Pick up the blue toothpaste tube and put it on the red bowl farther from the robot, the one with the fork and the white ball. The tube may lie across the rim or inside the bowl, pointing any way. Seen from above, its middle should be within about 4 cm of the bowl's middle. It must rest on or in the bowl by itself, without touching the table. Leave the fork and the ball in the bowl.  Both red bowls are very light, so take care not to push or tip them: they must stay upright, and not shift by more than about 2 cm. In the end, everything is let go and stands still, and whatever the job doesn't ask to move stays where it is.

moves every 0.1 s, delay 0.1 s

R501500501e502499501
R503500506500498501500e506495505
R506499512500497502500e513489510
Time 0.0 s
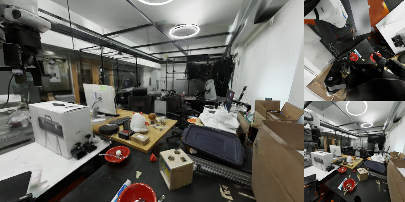C511 R402507339506599488458513590087e342437241

R511499521500494504500e523483518
R517500530500491505500e534476527
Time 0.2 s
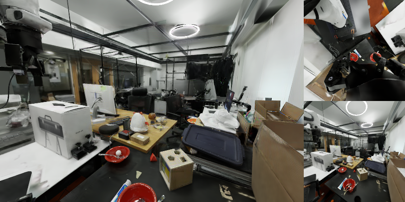C511 R402507341506599489457513589087e343437242

R524503539500489507500e545472536
R530508546499488508500e555469545
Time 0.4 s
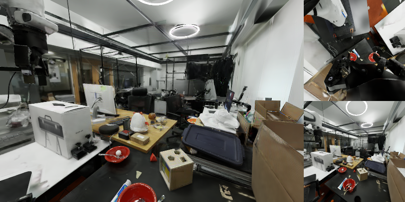C511 R404506344504599490454511588087e347434244

R536514552498487508500e563470555
R542522557498487509500e570474564
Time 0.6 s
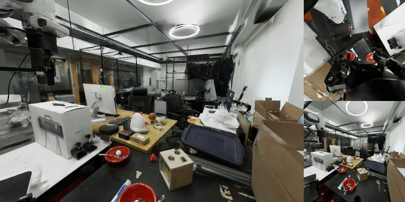C511 R408507350501600490449509585087e353430250

R547531561497486509500e574480572
R552542564497486509500e577488579
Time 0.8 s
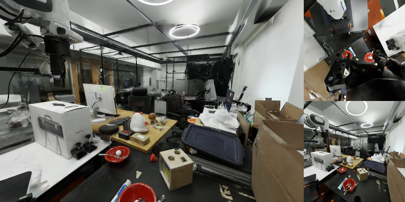C511 R415511359497599490442507581087e364426260

R556553564496486508500e578498585
R559565563496487507500e578509588
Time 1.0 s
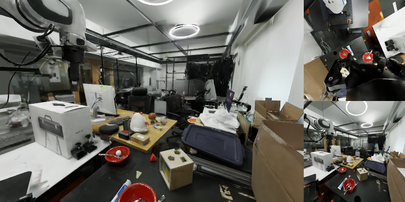C511 R421516365495599489438506578087e372424268

R561577559495487506500e575521590
R562587553494487504500e570532591
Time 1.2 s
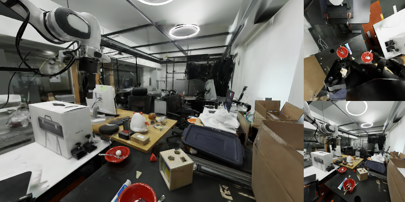C511 R431528375491599486432504574087e385426282

R561596547493486503500e564543589
R559603539493486502500e558553585
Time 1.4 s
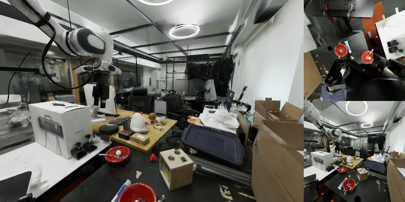C511 R438538380490598484429505570087e392429291

R556607532492486501500e551560580
R552609523492486499500e544566573
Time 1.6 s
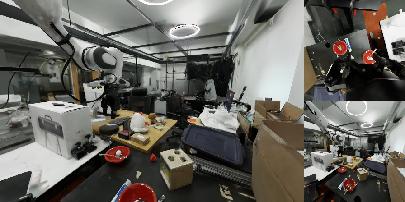C511 R446553385490597480425506566087e401436303

R548607516492486498500e536569566
R543603509492485498500e529570557
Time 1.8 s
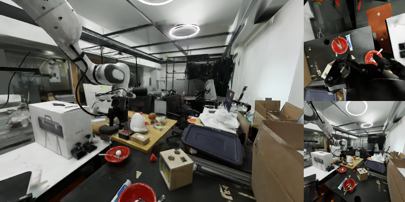C511 R454574387491596474420509560087e409447315

R538595503492485498500e522568549
R534585499493486497500e516564541
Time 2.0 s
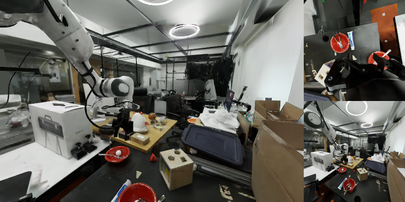C511 R459589387493595470417511554087e413457323

R530574497494487497500e511557533
R525561496495489497500e507549526
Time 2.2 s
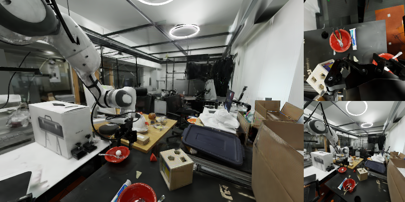C511 R462599386495594467414513550087e415463327

R520546497496490497500e504539519
R515529499497492498500e502526513
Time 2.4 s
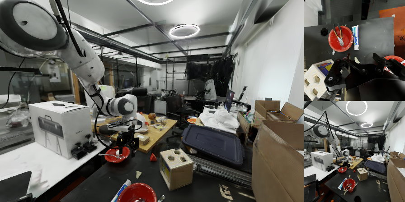C511 R465611384497593464412515545087e417472331

R511514501498494498500e500515507
R508504502499496498500
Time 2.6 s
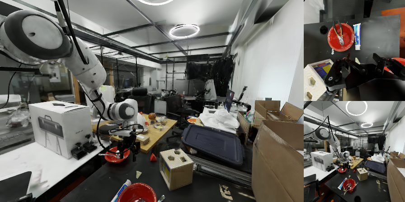C511 R466614384498593463411516543087e417474332

R507499501499497498500
R505498500499497499500
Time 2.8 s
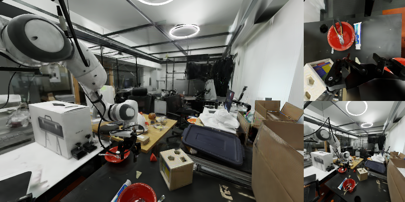C511 R467614385499593463411516542087e417476333

R504498499
R503499497
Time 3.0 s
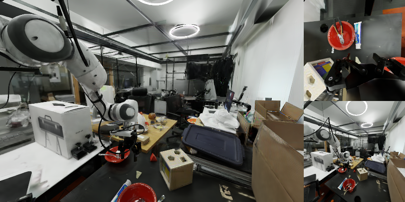C511 R468614385499593463411516542087e417476333

R502500497
R501500497
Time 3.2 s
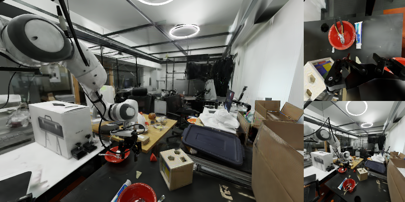C511 R468614385500593463410517541087e417476333

hold
hold
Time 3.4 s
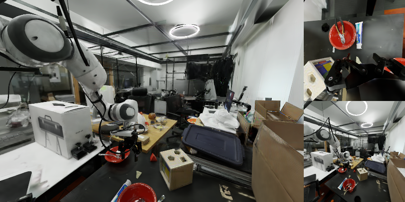C511 R468614385501593462410517540087e417476333

hold
hold
R499510496500500500460
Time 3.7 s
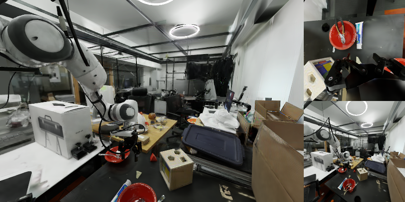C511 R468614385501593462410517540087e417476333

R499521492500500500460
R499534488500500500460
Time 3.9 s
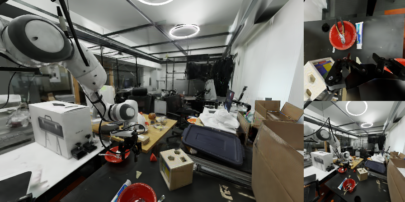C511 R468615384501592461410517540076e417477334

R500544485501500500469
R501545487502500499478
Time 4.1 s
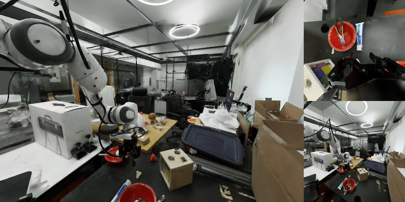C511 R468619382500592460410517539062e418479334

R502542488502500499487
R502535491
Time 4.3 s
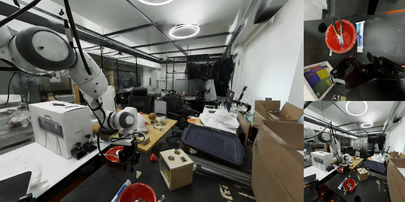C511 R468626379501592460410518539046e418482335

R503528494503500499500
R503522497503501499500
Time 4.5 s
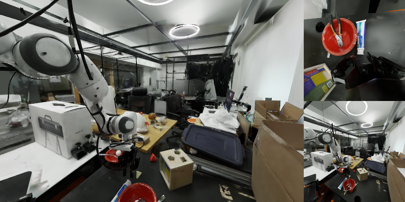C511 R467631377501591459409518538044e419485336

R504518499503501499500
R503512501503501500500
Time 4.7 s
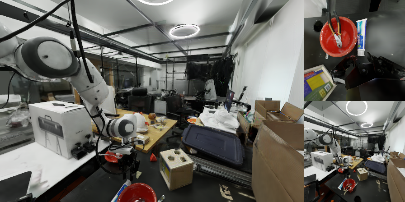C511 R467634375501591459409518538044e419487336

R503511502504501500500
R503510502504501500500
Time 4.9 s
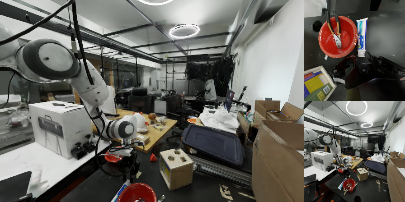C511 R467636375501591459409518538044e419488336

R503511502504501500500
R502512501503501500500
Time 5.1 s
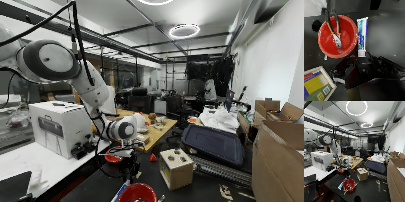C511 R468637374501592460409518538044e420488336

R502513501503501500500
R502512502503501500500
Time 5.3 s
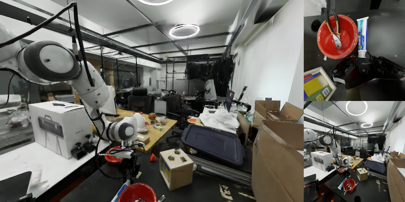C511 R468638374501591460409518538044e420489336

R502509503503501499500
R503506504503501499500
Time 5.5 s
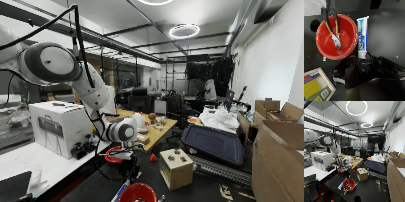C511 R468639373501591459409518538044e420490336

R503504505503501499500
R503503505503501499500
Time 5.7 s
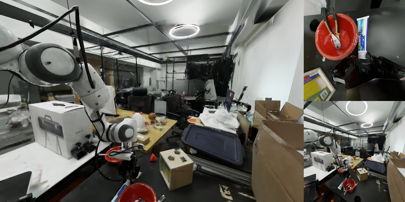C511 R468639373501591459409518538044e420490336

R502503505503501500500
R501503503503501500500
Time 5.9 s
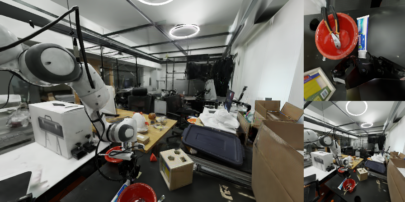C511 R468640374502592460409518538044e420490336

R500503502
R499502501
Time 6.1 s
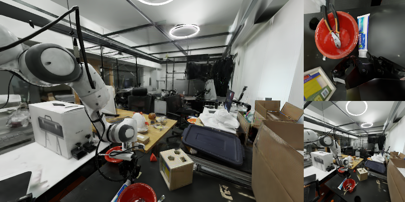C511 R469640374502592461409518539044e420490336

R497501501
R497500500
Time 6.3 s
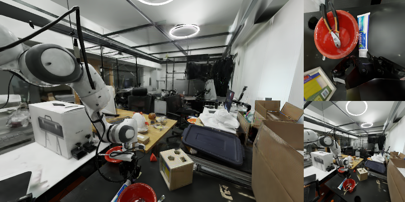C511 R469640374501593462410517539044e421491336

R498499500
hold
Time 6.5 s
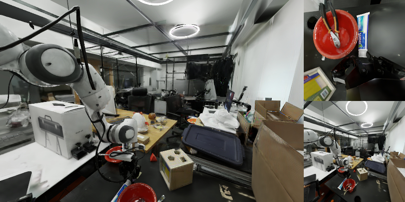C511 R469641375501593462410517539044e421491336

hold
hold
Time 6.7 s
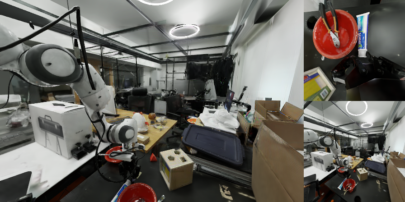C511 R468641375501593462410517539044e421491336

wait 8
R499499499500500500460
R499499500500500500460
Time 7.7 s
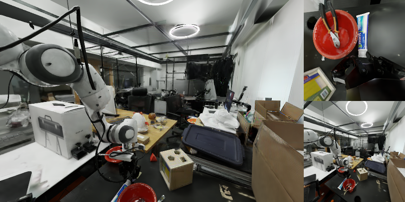C511 R468641375501593462410517539042e421491336

R500499500500500500460
R500499500500500500467
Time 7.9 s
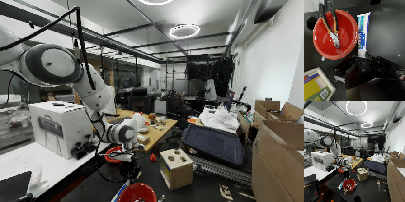C511 R468641374501593462410517539031e421491336

R500499500500500500469
R500499500500500500469
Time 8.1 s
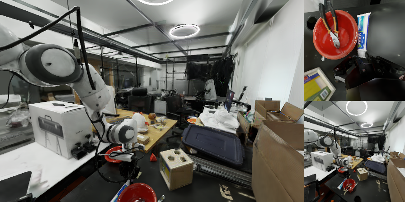C511 R468641374501593462410517539031e421491336

R500499500500500500469
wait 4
R494498508
R487497515
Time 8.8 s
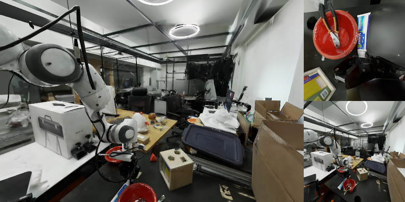C511 R468640375501593462410517539031e421490336

R482497523
R480497525
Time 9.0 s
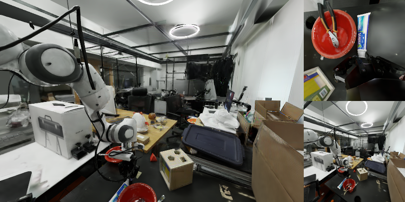C511 R466640377501593464410516540031e420490336

R482498524
R486499520
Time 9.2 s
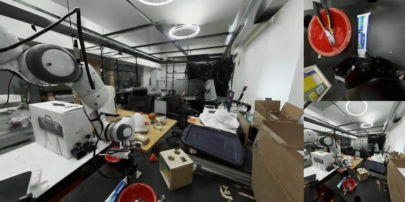C511 R463640380501593464410516540031e419490337

R491500514
R494502511497501500490
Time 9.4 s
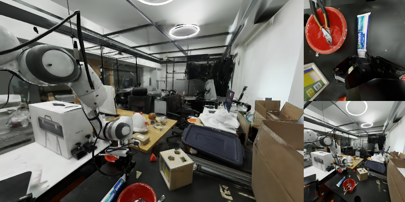C511 R461639383502593465409516539031e418490338

R495504509497501500490
R495505510497501500490
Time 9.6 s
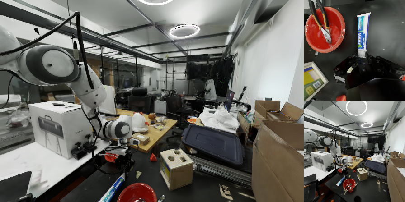C511 R460638385502593464410517539031e417490338

R494506510
R494508511
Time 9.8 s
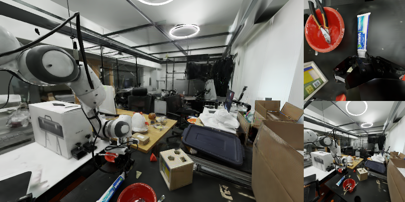C511 R459638386502593464410517539031e417490338

R494509511
R496509509
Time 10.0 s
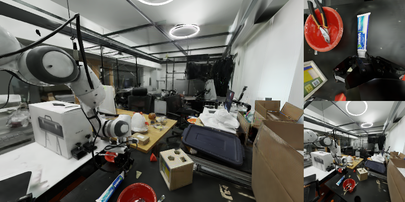C511 R458638387502593464410517539031e416491339

R497508506
R499508504
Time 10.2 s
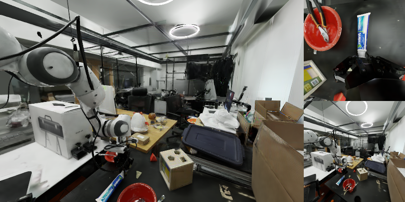C511 R457638388502593464410517539031e416491339

R500507503
R500507503
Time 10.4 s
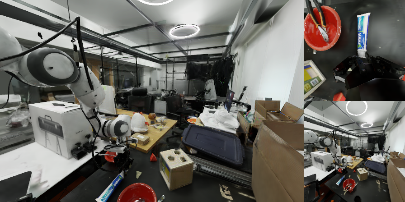C511 R457638388502593464410517539031e416491339

R500507503
R500506505
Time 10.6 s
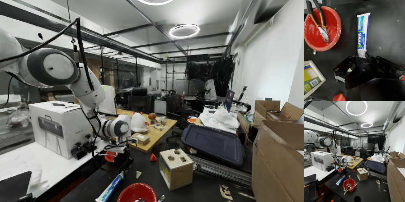C511 R457639387502593463410518539031e416492339

R500505506
R501502506
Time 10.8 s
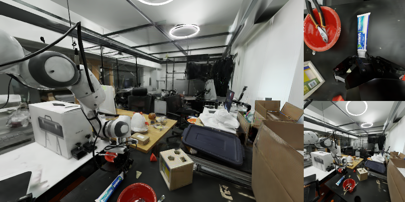C511 R457640388501592462410518539031e416494340

R502499504
R502498502
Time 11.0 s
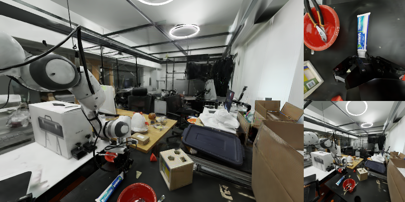C511 R457641389501592462410518539031e415495340

R502498499
R501499498
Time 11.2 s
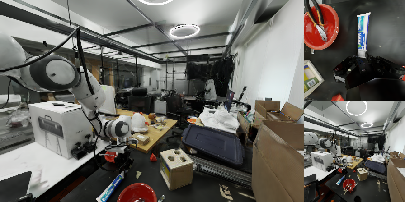C511 R457640389501593462410518540031e415495340

R500499497
R499499498
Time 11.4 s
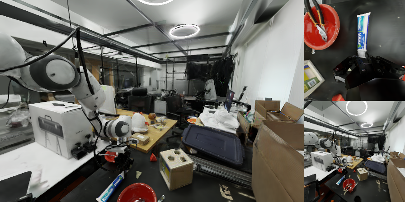C511 R457640389502592462410518540031e415495340

R499499498
R499499498
R499499498
R499499498
R499499498
R499499498
hold
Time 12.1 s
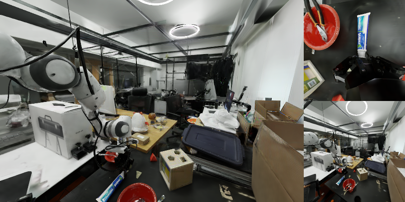C511 R457641389501592462410518540031e415495340

hold
hold
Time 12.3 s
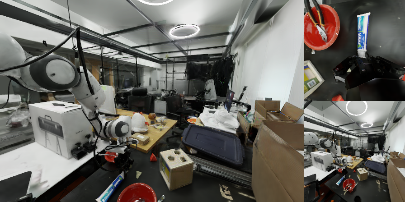C511 R457641389501592462410518540031e415495340

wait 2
R500498500501500500514
R500498501501500500513
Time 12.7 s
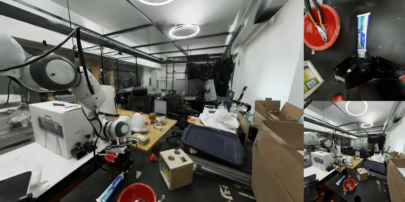C511 R457641388501592462410518539031e415495340

R500498501501500500513
R500499502501500500508
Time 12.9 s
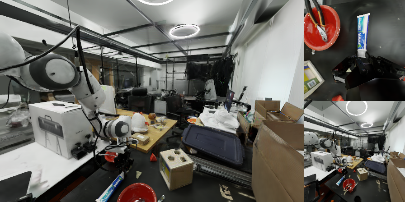C511 R457640388501592462410518539040e415495340

hold
R500503501
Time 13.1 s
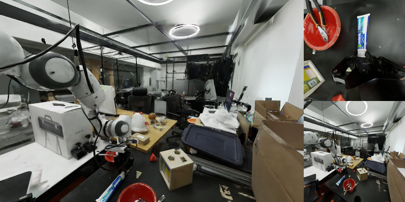C511 R457639388501592462410518539044e415494340

R500503501
R500503501
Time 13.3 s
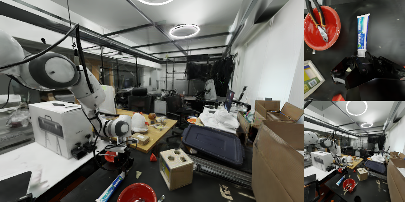C511 R457640388501592462410518539044e415494340

R500502501
R500502501
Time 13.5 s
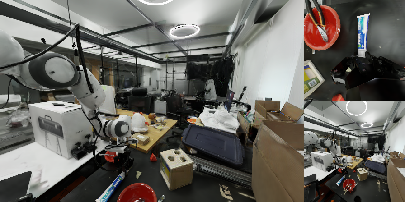C511 R457640388501593462410518539044e415494340

R500502501
R500492500502500500500
R499481499505501500500
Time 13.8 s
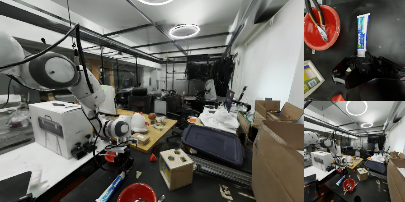C511 R457640389502593463410517540044e415494340

R494475488512501501519
R489470476518502501519
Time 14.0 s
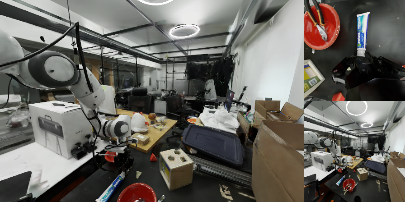C511 R457639390502594466410517540045e415492339

R482477462522502502523
R476484455523502503514
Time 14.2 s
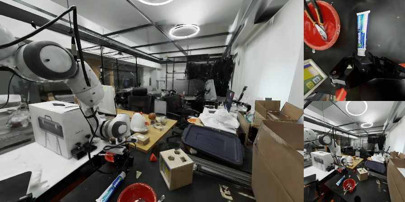C511 R457637388503597475410513542059e416485337

R476489461517502503505
R478497469512501503500
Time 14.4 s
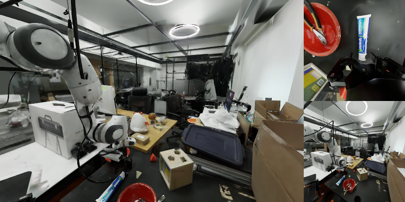C511 R456636382502599487411508544069e419478333

R482503481509501502500
R486507490508500502500
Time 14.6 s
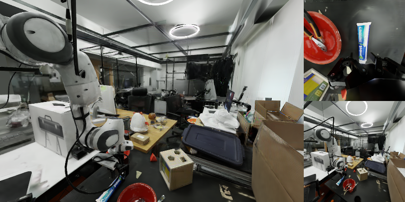C511 R453636377502600493411505546068e421475331

R489509494507500502500
R493508498505500502500
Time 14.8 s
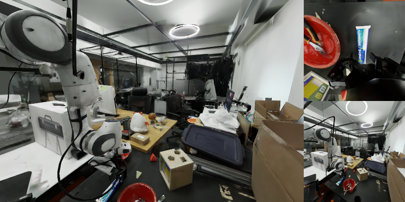C511 R451638374501600497411502546068e422475330

R496509501503500502500
R498510504
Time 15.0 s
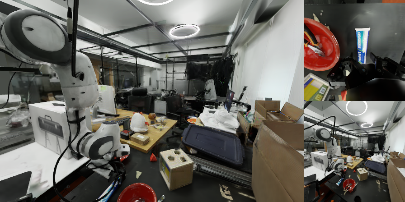C511 R450638373501600499411501546068e423475329

R498512507
R499514507
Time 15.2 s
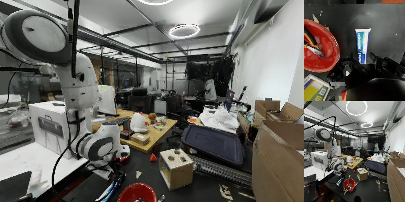C511 R450639372501600499411501546068e423476329

R500515508
R501514509
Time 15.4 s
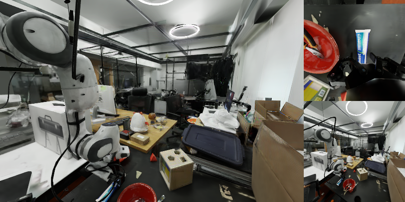C511 R449640372500600499411501546068e423476329

R502512510
R503509510
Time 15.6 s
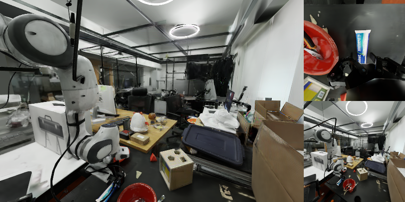C511 R449641372500600499411501546068e424477329

R503507511
R503506510
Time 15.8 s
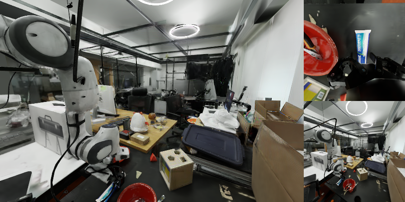C511 R449642372500600499411501546068e424478330

R502506510
R502506508
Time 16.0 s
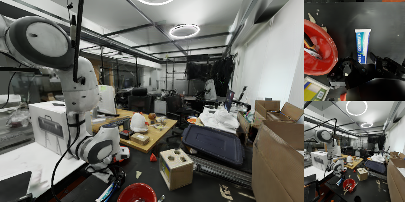C511 R449642373500600499411501546068e424478330

R501505505
R500504502
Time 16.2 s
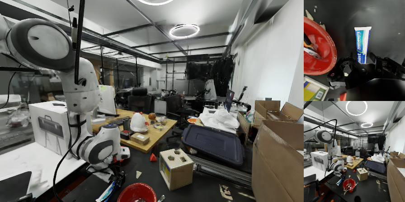C511 R450643374500600500411500546068e424479330

hold
hold
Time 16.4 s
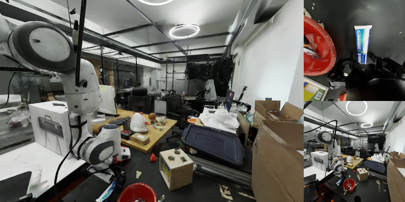C511 R450644374500600500411500546068e425480330

R499498499
R499497499
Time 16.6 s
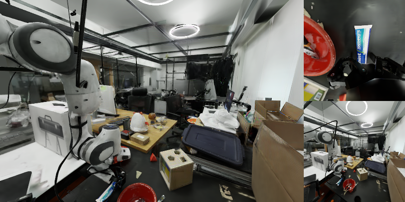C511 R450644375500600500411499546068e425480330

R500497498
R499498498
R500498498
R500497499
R500497499
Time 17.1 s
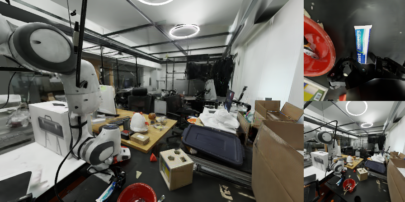C511 R450644374499600500411499546068e425480330

R500497499
R500497499
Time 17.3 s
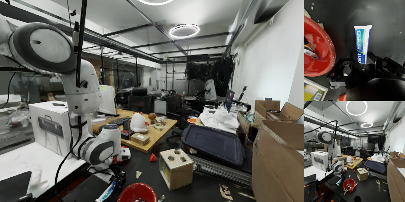C511 R450644374499600500411500546068e425480330

R500498499
R500498499
hold
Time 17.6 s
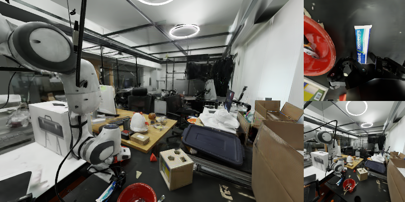C511 R450643375499600500411500546068e425480330

hold
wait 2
R499500498500500500460
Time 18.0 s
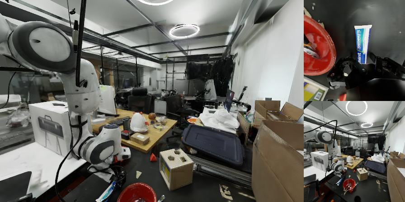C511 R450643375499600500411500546068e425480330

R499499499500500500460
R499499499500500499460
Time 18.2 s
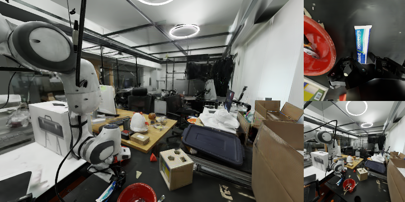C511 R450643374499600500411500546062e425480330

R500499500500500499460
R500499500500500499460
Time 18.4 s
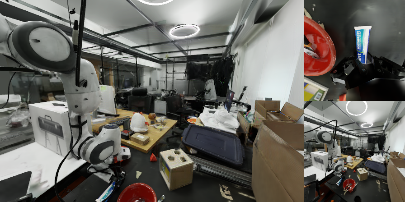C511 R450643374499600500411500546043e425480330

R500500501500500499461
R501500501501500499462
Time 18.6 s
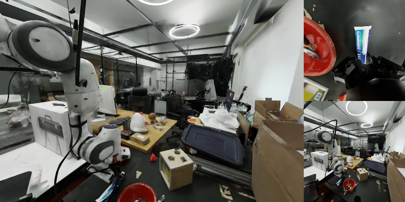C511 R449643374499600500411500546038e425480330

R501489501501500499462
R501478501
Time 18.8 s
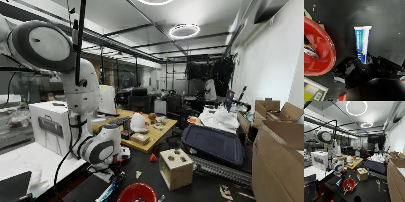C511 R449643374499600499411500546038e425479330

R501460502
R500445501
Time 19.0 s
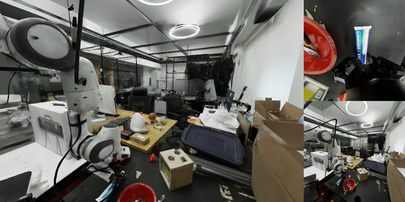C511 R450641374500600500411500546038e424477329

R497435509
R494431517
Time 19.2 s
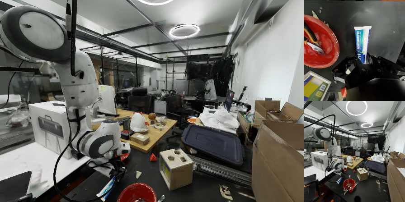C511 R451634375501600501411500546038e423472327

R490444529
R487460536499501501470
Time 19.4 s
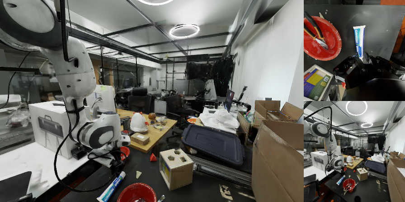C511 R451621380501600501411501545021e419463324

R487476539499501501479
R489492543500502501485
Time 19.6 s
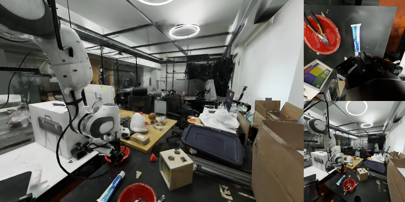C511 R449616383501600501410501544010e417460323

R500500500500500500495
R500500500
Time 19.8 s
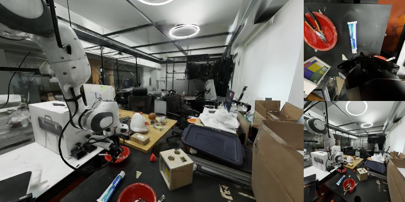C511 R446614389501600502410501544000e415459324

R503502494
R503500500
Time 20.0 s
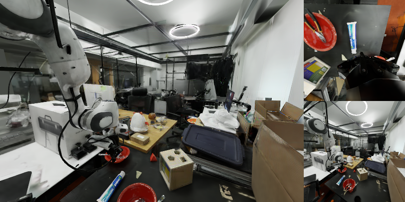C511 R446614387501600500410501544000e415459324

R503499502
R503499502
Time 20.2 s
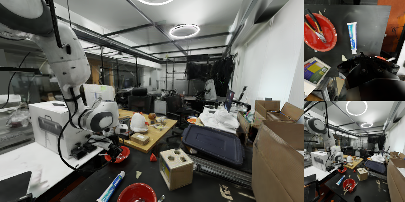C511 R446614387501600501410501544000e415459324

R503500501
R503500501
R503500501
R506504495501498500540
R509507490501496500540
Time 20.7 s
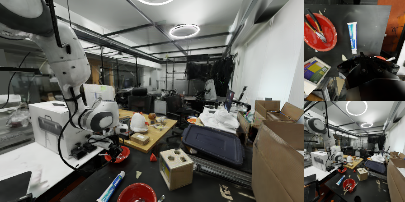C511 R446614387501600501410501545001e415459324

R509509487501495501540
R509510487501495501540
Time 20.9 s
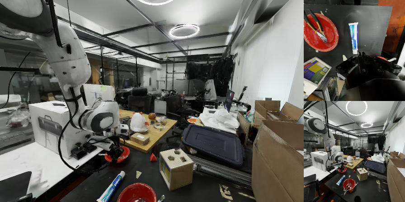C511 R448615385501600500410501543019e416459323

R507510490501496501540
R505510493501496500537
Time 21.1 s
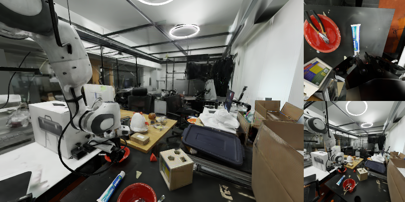C511 R449615383500600500409500542032e417459322

R503510495501496500528
R502510497501496500520
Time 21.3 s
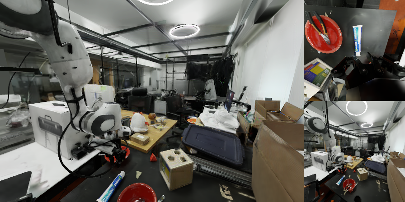C511 R451616381500600500409500541054e418459322

R503511497501497500511
R504511497501497500500
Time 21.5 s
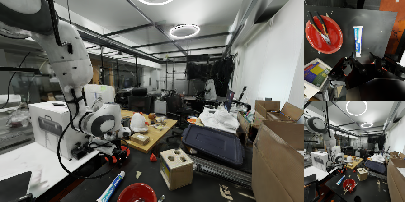C511 R451616380500600500408500540064e419459321

R503510499502497500500
R502510501
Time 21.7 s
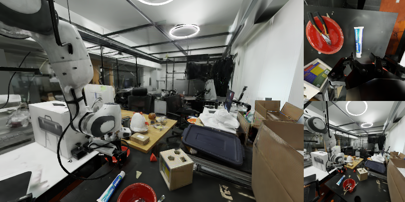C511 R451617379500600500408500539065e419459321

R501509502
R500508503
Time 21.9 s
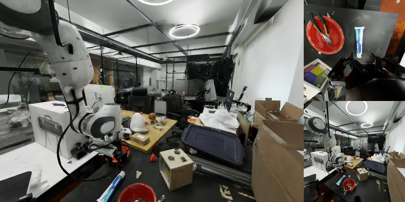C511 R452617378500600500408500539065e419459321

R500508504
R500507504
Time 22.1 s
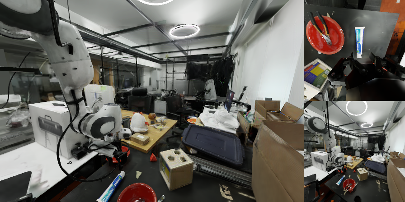C511 R451617378500600500408500539065e420459321

R501507503
R501505503
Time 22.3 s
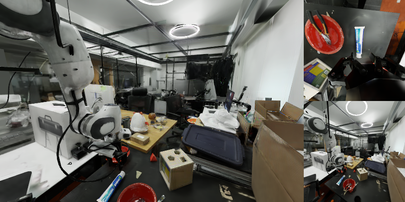C511 R451618379500600501407500538065e420460321

R502503503
R502501503
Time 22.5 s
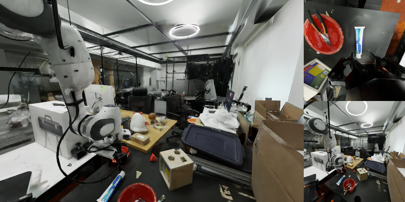C511 R451619378500600501407500538065e421461321

R502500503
R502500502
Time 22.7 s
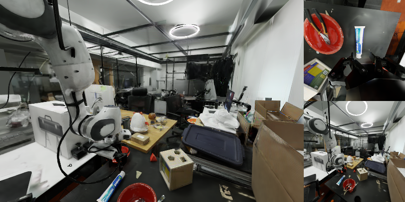C511 R451619379500600501407500537065e421461321

hold
hold
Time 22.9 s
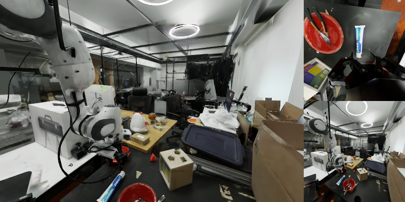C511 R452619379500600502407500537065e421461321

hold
hold
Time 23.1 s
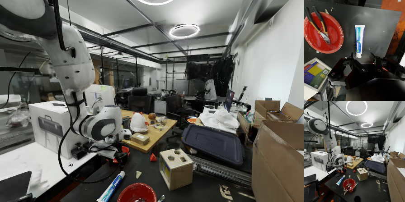C511 R452619380500600502407500537065e421461321

R497508494499501500500
R495517489498501501500
R494531487
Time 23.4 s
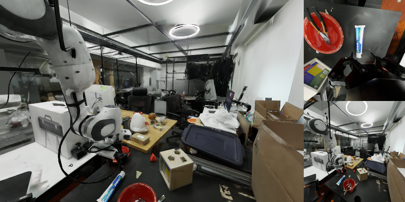C511 R451620379500600501407499537065e421462322

R494539487
R497539490499501499500
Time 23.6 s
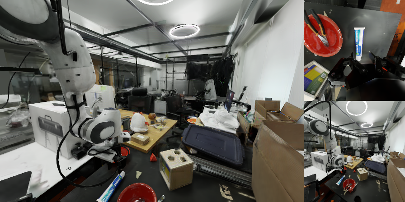C511 R449625376498600500407499538065e422465323

R500537495
R503531500
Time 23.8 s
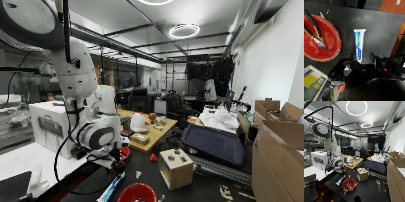C511 R449629375498600500407498538065e423468324

R504525503
R504520504
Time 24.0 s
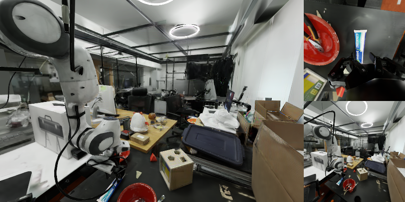C511 R448634374498600499407498538065e424472326

R504516503
R504511502
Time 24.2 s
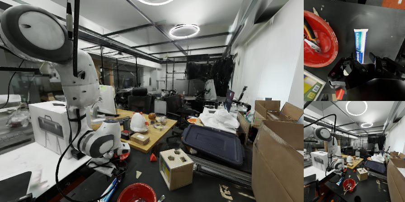C511 R448637375498600499407498538065e425474327

R504509501
R503508501
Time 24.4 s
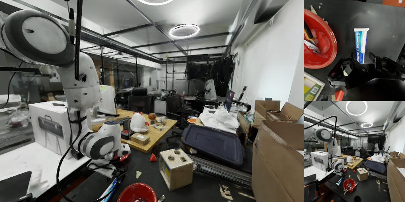C511 R449639375498600499407498538065e425476328

R503509501
R503510501
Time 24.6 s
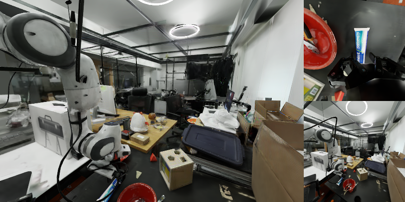C511 R449640375498600499407498538065e426477328

R503510501
R503507500
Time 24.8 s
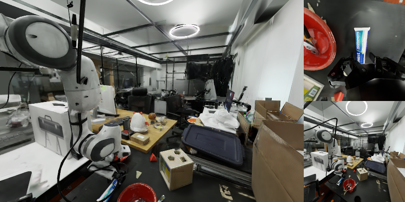C511 R449642375498600499407498538065e426478328

R502505500
R502502500
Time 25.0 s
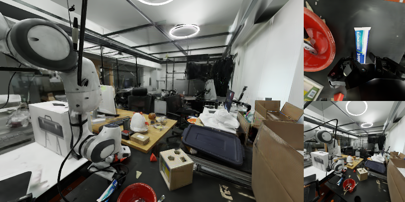C511 R449642375498600500407498538065e426479329

R502500500
R503500500
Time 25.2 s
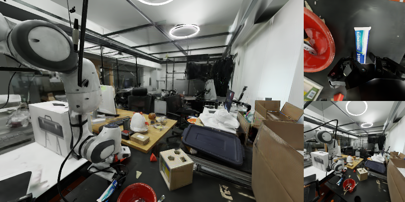C511 R449643375498600500407498538065e426479329

R503500500
hold
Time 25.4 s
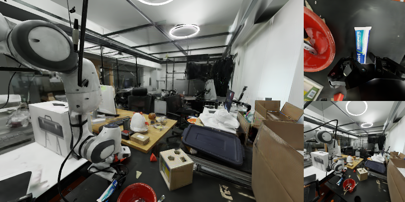C511 R449643375499600500407499537065e425479329

hold
hold
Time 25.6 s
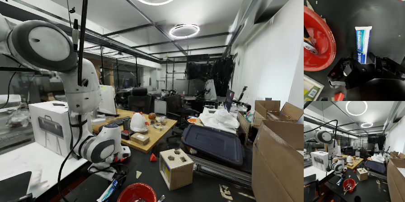C511 R449643375499600499407500538065e425479330

hold
hold
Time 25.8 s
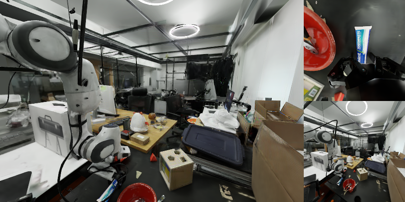C511 R449643375500600499408500538065e424479330

hold
hold
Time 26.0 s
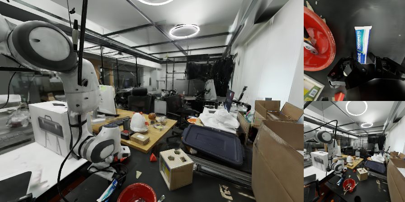C511 R449643375500600499408500538065e424479330

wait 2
R499499500500500501460
R499499500500500501460
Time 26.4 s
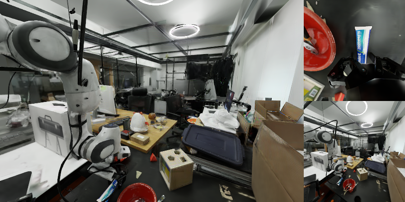C511 R449643375500600499408500538064e424480330

R499499500500500501460
R499499500500500501460
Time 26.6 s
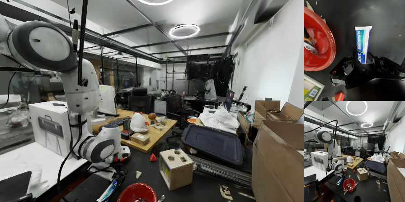C511 R449643375500600499408500538049e424480330

R499499500500500501460
R499499500500500501462
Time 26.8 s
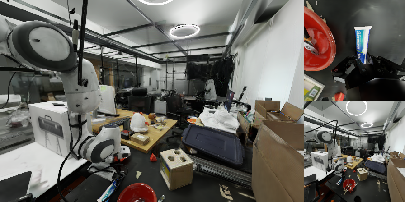C511 R449643375500600499408500538038e424480330

R499499500500500501462
R499488500500500500462
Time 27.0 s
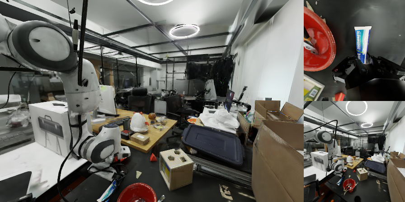C511 R450643375500600499408500539038e425480330

R499478500
R499459500
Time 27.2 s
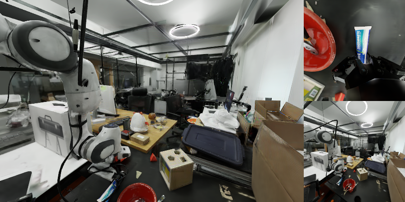C511 R450642376500600500408500539037e425479329

R498443499
R495430506
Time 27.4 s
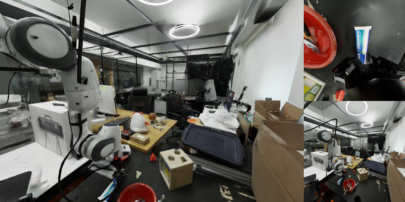C511 R450638377500600501408500539037e424475328

R492424512
R489436523
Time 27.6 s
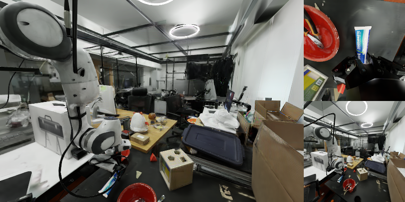C511 R451631379501600501408500538037e423471327

R486452530
R485468531
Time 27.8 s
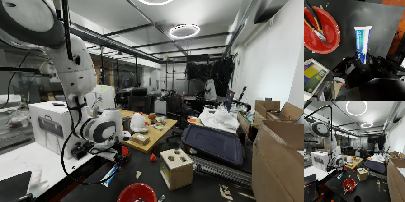C511 R450620385500600501407500538037e420464324

R485483537
R487492542
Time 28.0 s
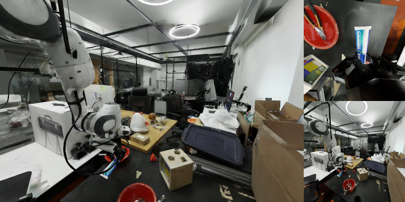C511 R448617388500600501407500537037e418462324

R489497545499502500490
R490501549
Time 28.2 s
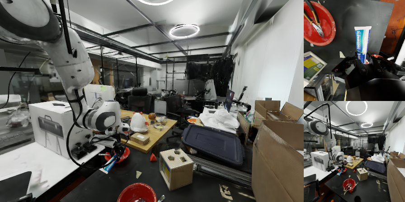C511 R446615395501600501407500537037e416463326

R490504551
R490505551
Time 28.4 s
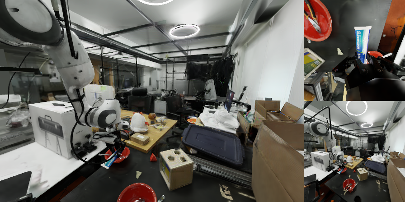C511 R445614402501600501407501537037e415465328

R490508552
R490510553500502501490
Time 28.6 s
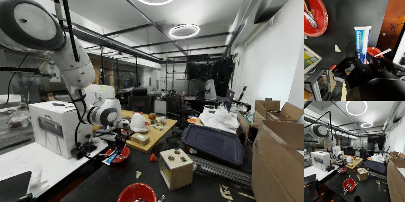C511 R444615409501600501407501537037e414468331

R490511552
R490517548
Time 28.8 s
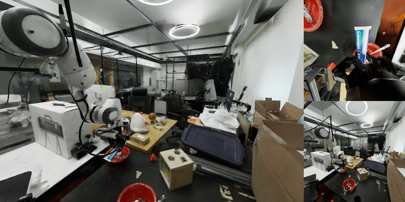C511 R443615414502600501407501538037e413471333

R490520543
R491521538
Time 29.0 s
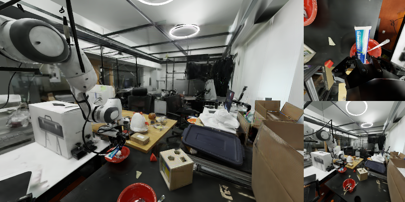C511 R442617420502600502407501538037e413475335

R492520532
R493515525
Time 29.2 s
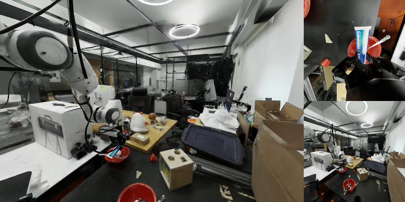C511 R441620426502600502407501538037e412481338

R493513520
R493512516
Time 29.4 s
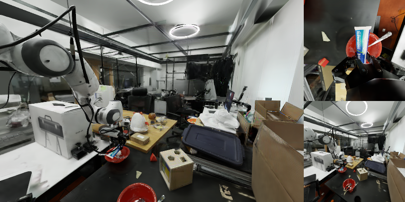C511 R441622428502600502407501538037e412484339

R493511514
R492510513
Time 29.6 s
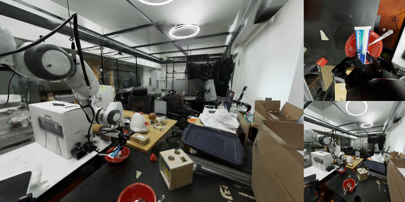C511 R442623430502600502408501538037e412486340

R492510512
R491509512
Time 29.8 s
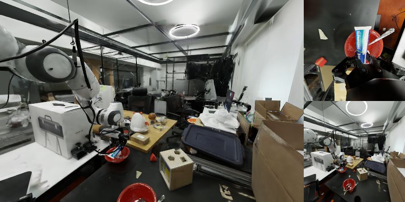C511 R442624430502600502408501538037e412488340

R491509511
R491507509
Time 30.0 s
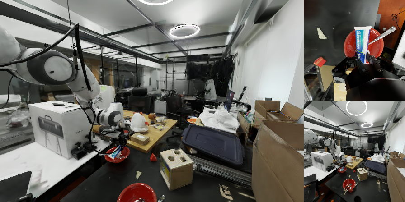C511 R442626432502600502408501538037e412490341

R491505507
R491503506
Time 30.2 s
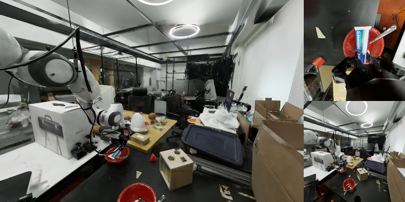C511 R441627432502600502408501538037e411491341

R492501504
R493501504
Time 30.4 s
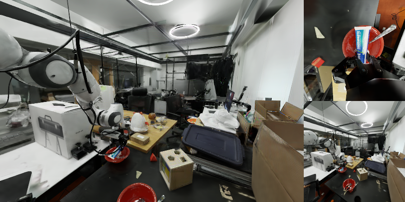C511 R441627433501600502408500539037e411492341

R497500502
R500501500
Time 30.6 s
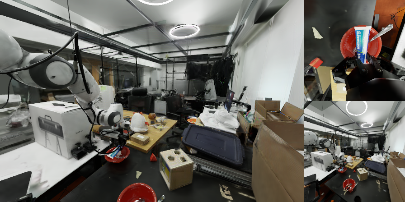C511 R439627434500600501408500539037e410492342

R502501498
R502501498
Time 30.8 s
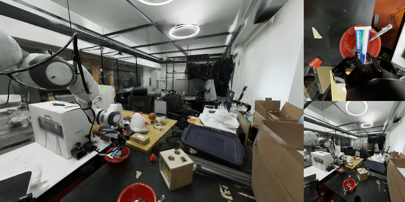C511 R439627434500600501408500539037e410493342

R502500498
hold
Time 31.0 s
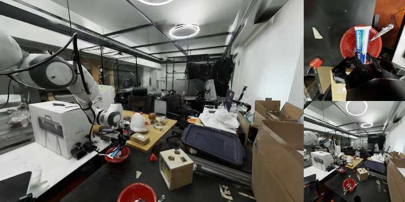C511 R439627434501600501408500539037e410493342

hold
hold
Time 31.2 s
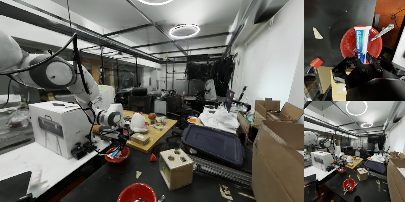C511 R440627433501600501408500539037e410493342

hold
R499504499
R499509498
R499511498
R500512499
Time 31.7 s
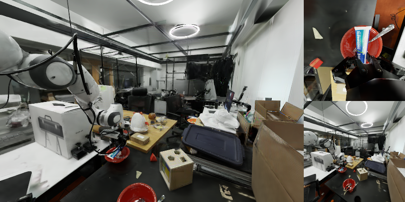C511 R439629433501600500408500539037e410493342

R501510501
R501508503
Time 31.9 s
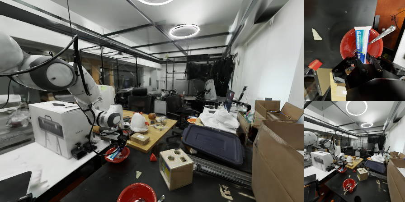C511 R439630432500600499408500539037e410494342

R502506504502500499540
R502504505502500499540
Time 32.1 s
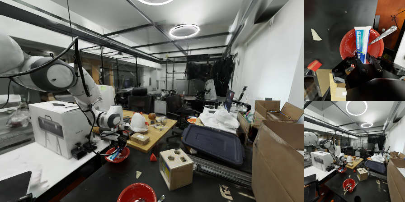C511 R439631432500600499408500539037e410495342

R502502505502500499540
R502502505502500499540
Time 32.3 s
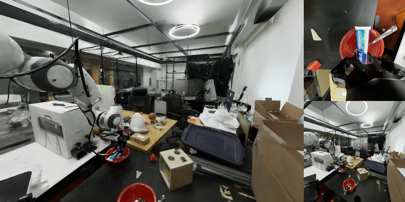C511 R439631432500600499408500539053e410495342

R501497503502500499534
R501491503501500499525
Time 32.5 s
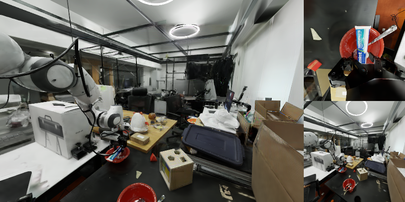C511 R439631432500600500408500539066e410495342

R501475502501500499517
R500458501501500500508
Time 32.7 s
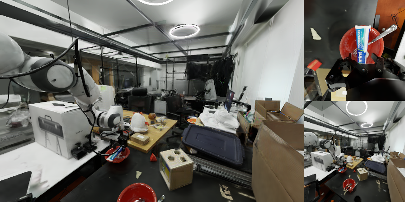C511 R439630433501600500408500539087e410494342

R499438498
R497425493
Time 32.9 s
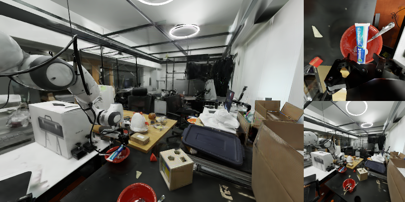C511 R441624436502600503408500539087e410491342

R494423487
R492427483
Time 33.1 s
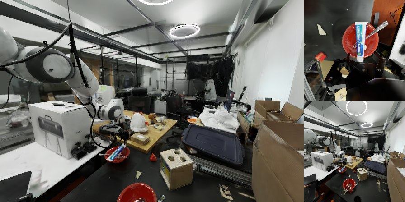C511 R441616437502600503408501539087e409486341

R491451481497499501500
R490473481497499502500
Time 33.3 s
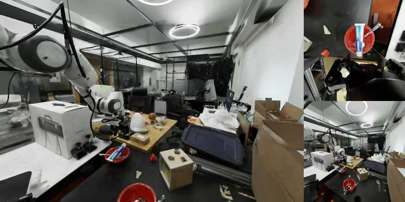C511 R441605437502600503408501540087e408479339

R491490482
R492499485
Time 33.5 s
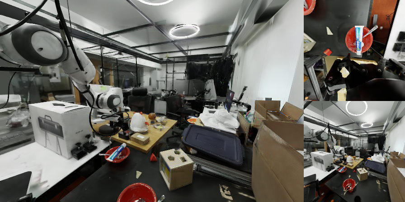C511 R441600436502600502408501539087e408475338

R493500487
R494498490
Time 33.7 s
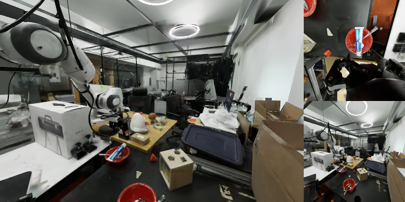C511 R440601435502600501408501539087e408474337

R496496493
R498494495
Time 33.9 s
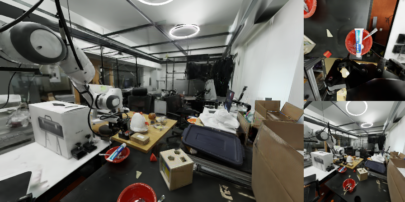C511 R439602434501600500408501539087e408474337

R500495497
R500497498
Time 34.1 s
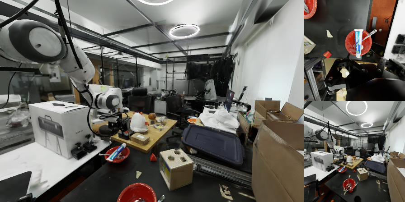C511 R439600433500600500408500539087e408473336

hold
hold
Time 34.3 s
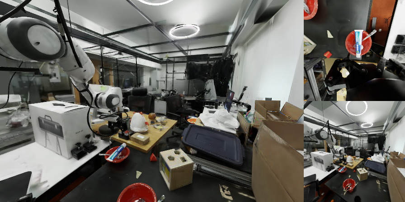C511 R439600432500600500408500539087e408472336

R500502502
R501502502
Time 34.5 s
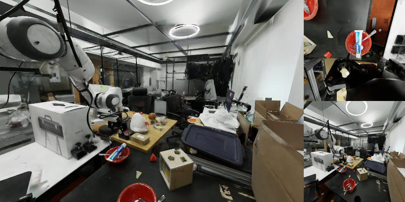C511 R439600432500600500408500539087e408472336

R501502502
R501502502
R501502502
R501502502
R501502502
R501502502
R501502502
R501502502
R501502502
R501501502
R501501503
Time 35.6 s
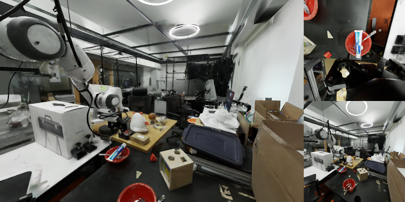C511 R439600432500600500408500539087e408472336

R501500503
R501500503
R501500502
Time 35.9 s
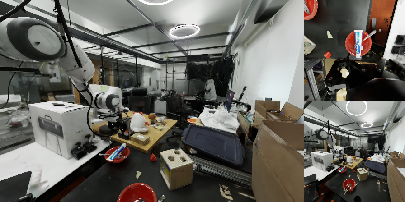C511 R439600432500600500408500539087e408472336

hold
hold
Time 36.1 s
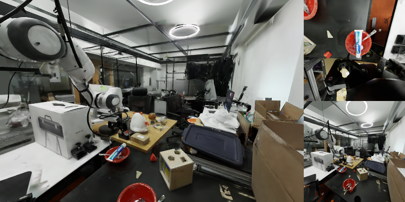C511 R439600433500600500408500539087e408472336

hold
hold
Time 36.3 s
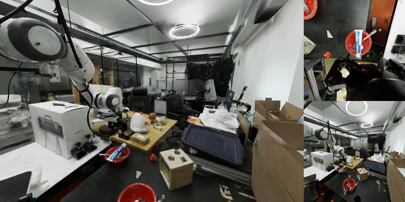C511 R439600433500600500408500539087e408472336

hold
hold
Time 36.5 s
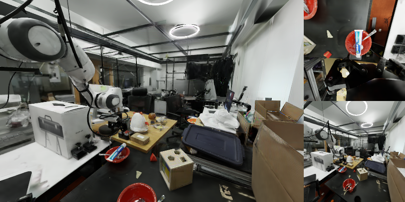C511 R439600433500600500408500539087e408472336

hold
hold
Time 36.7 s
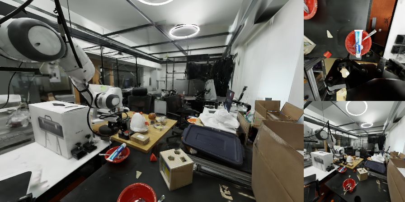C511 R439600433500600500408500539087e408472336

hold
hold
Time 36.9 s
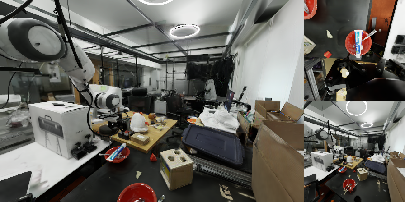C511 R439600433500600500408500539087e408472336

hold
hold
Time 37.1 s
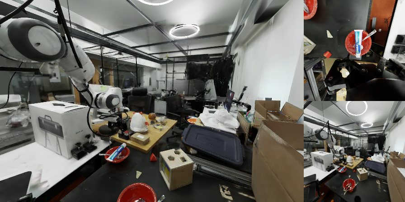C511 R439600433500600500408500539087e408472336

hold
hold
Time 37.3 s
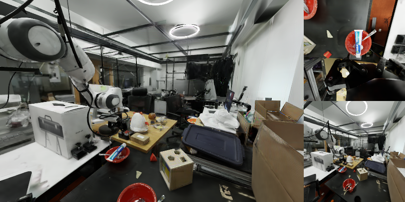C511 R439600433500600500408500539087e408472336

done
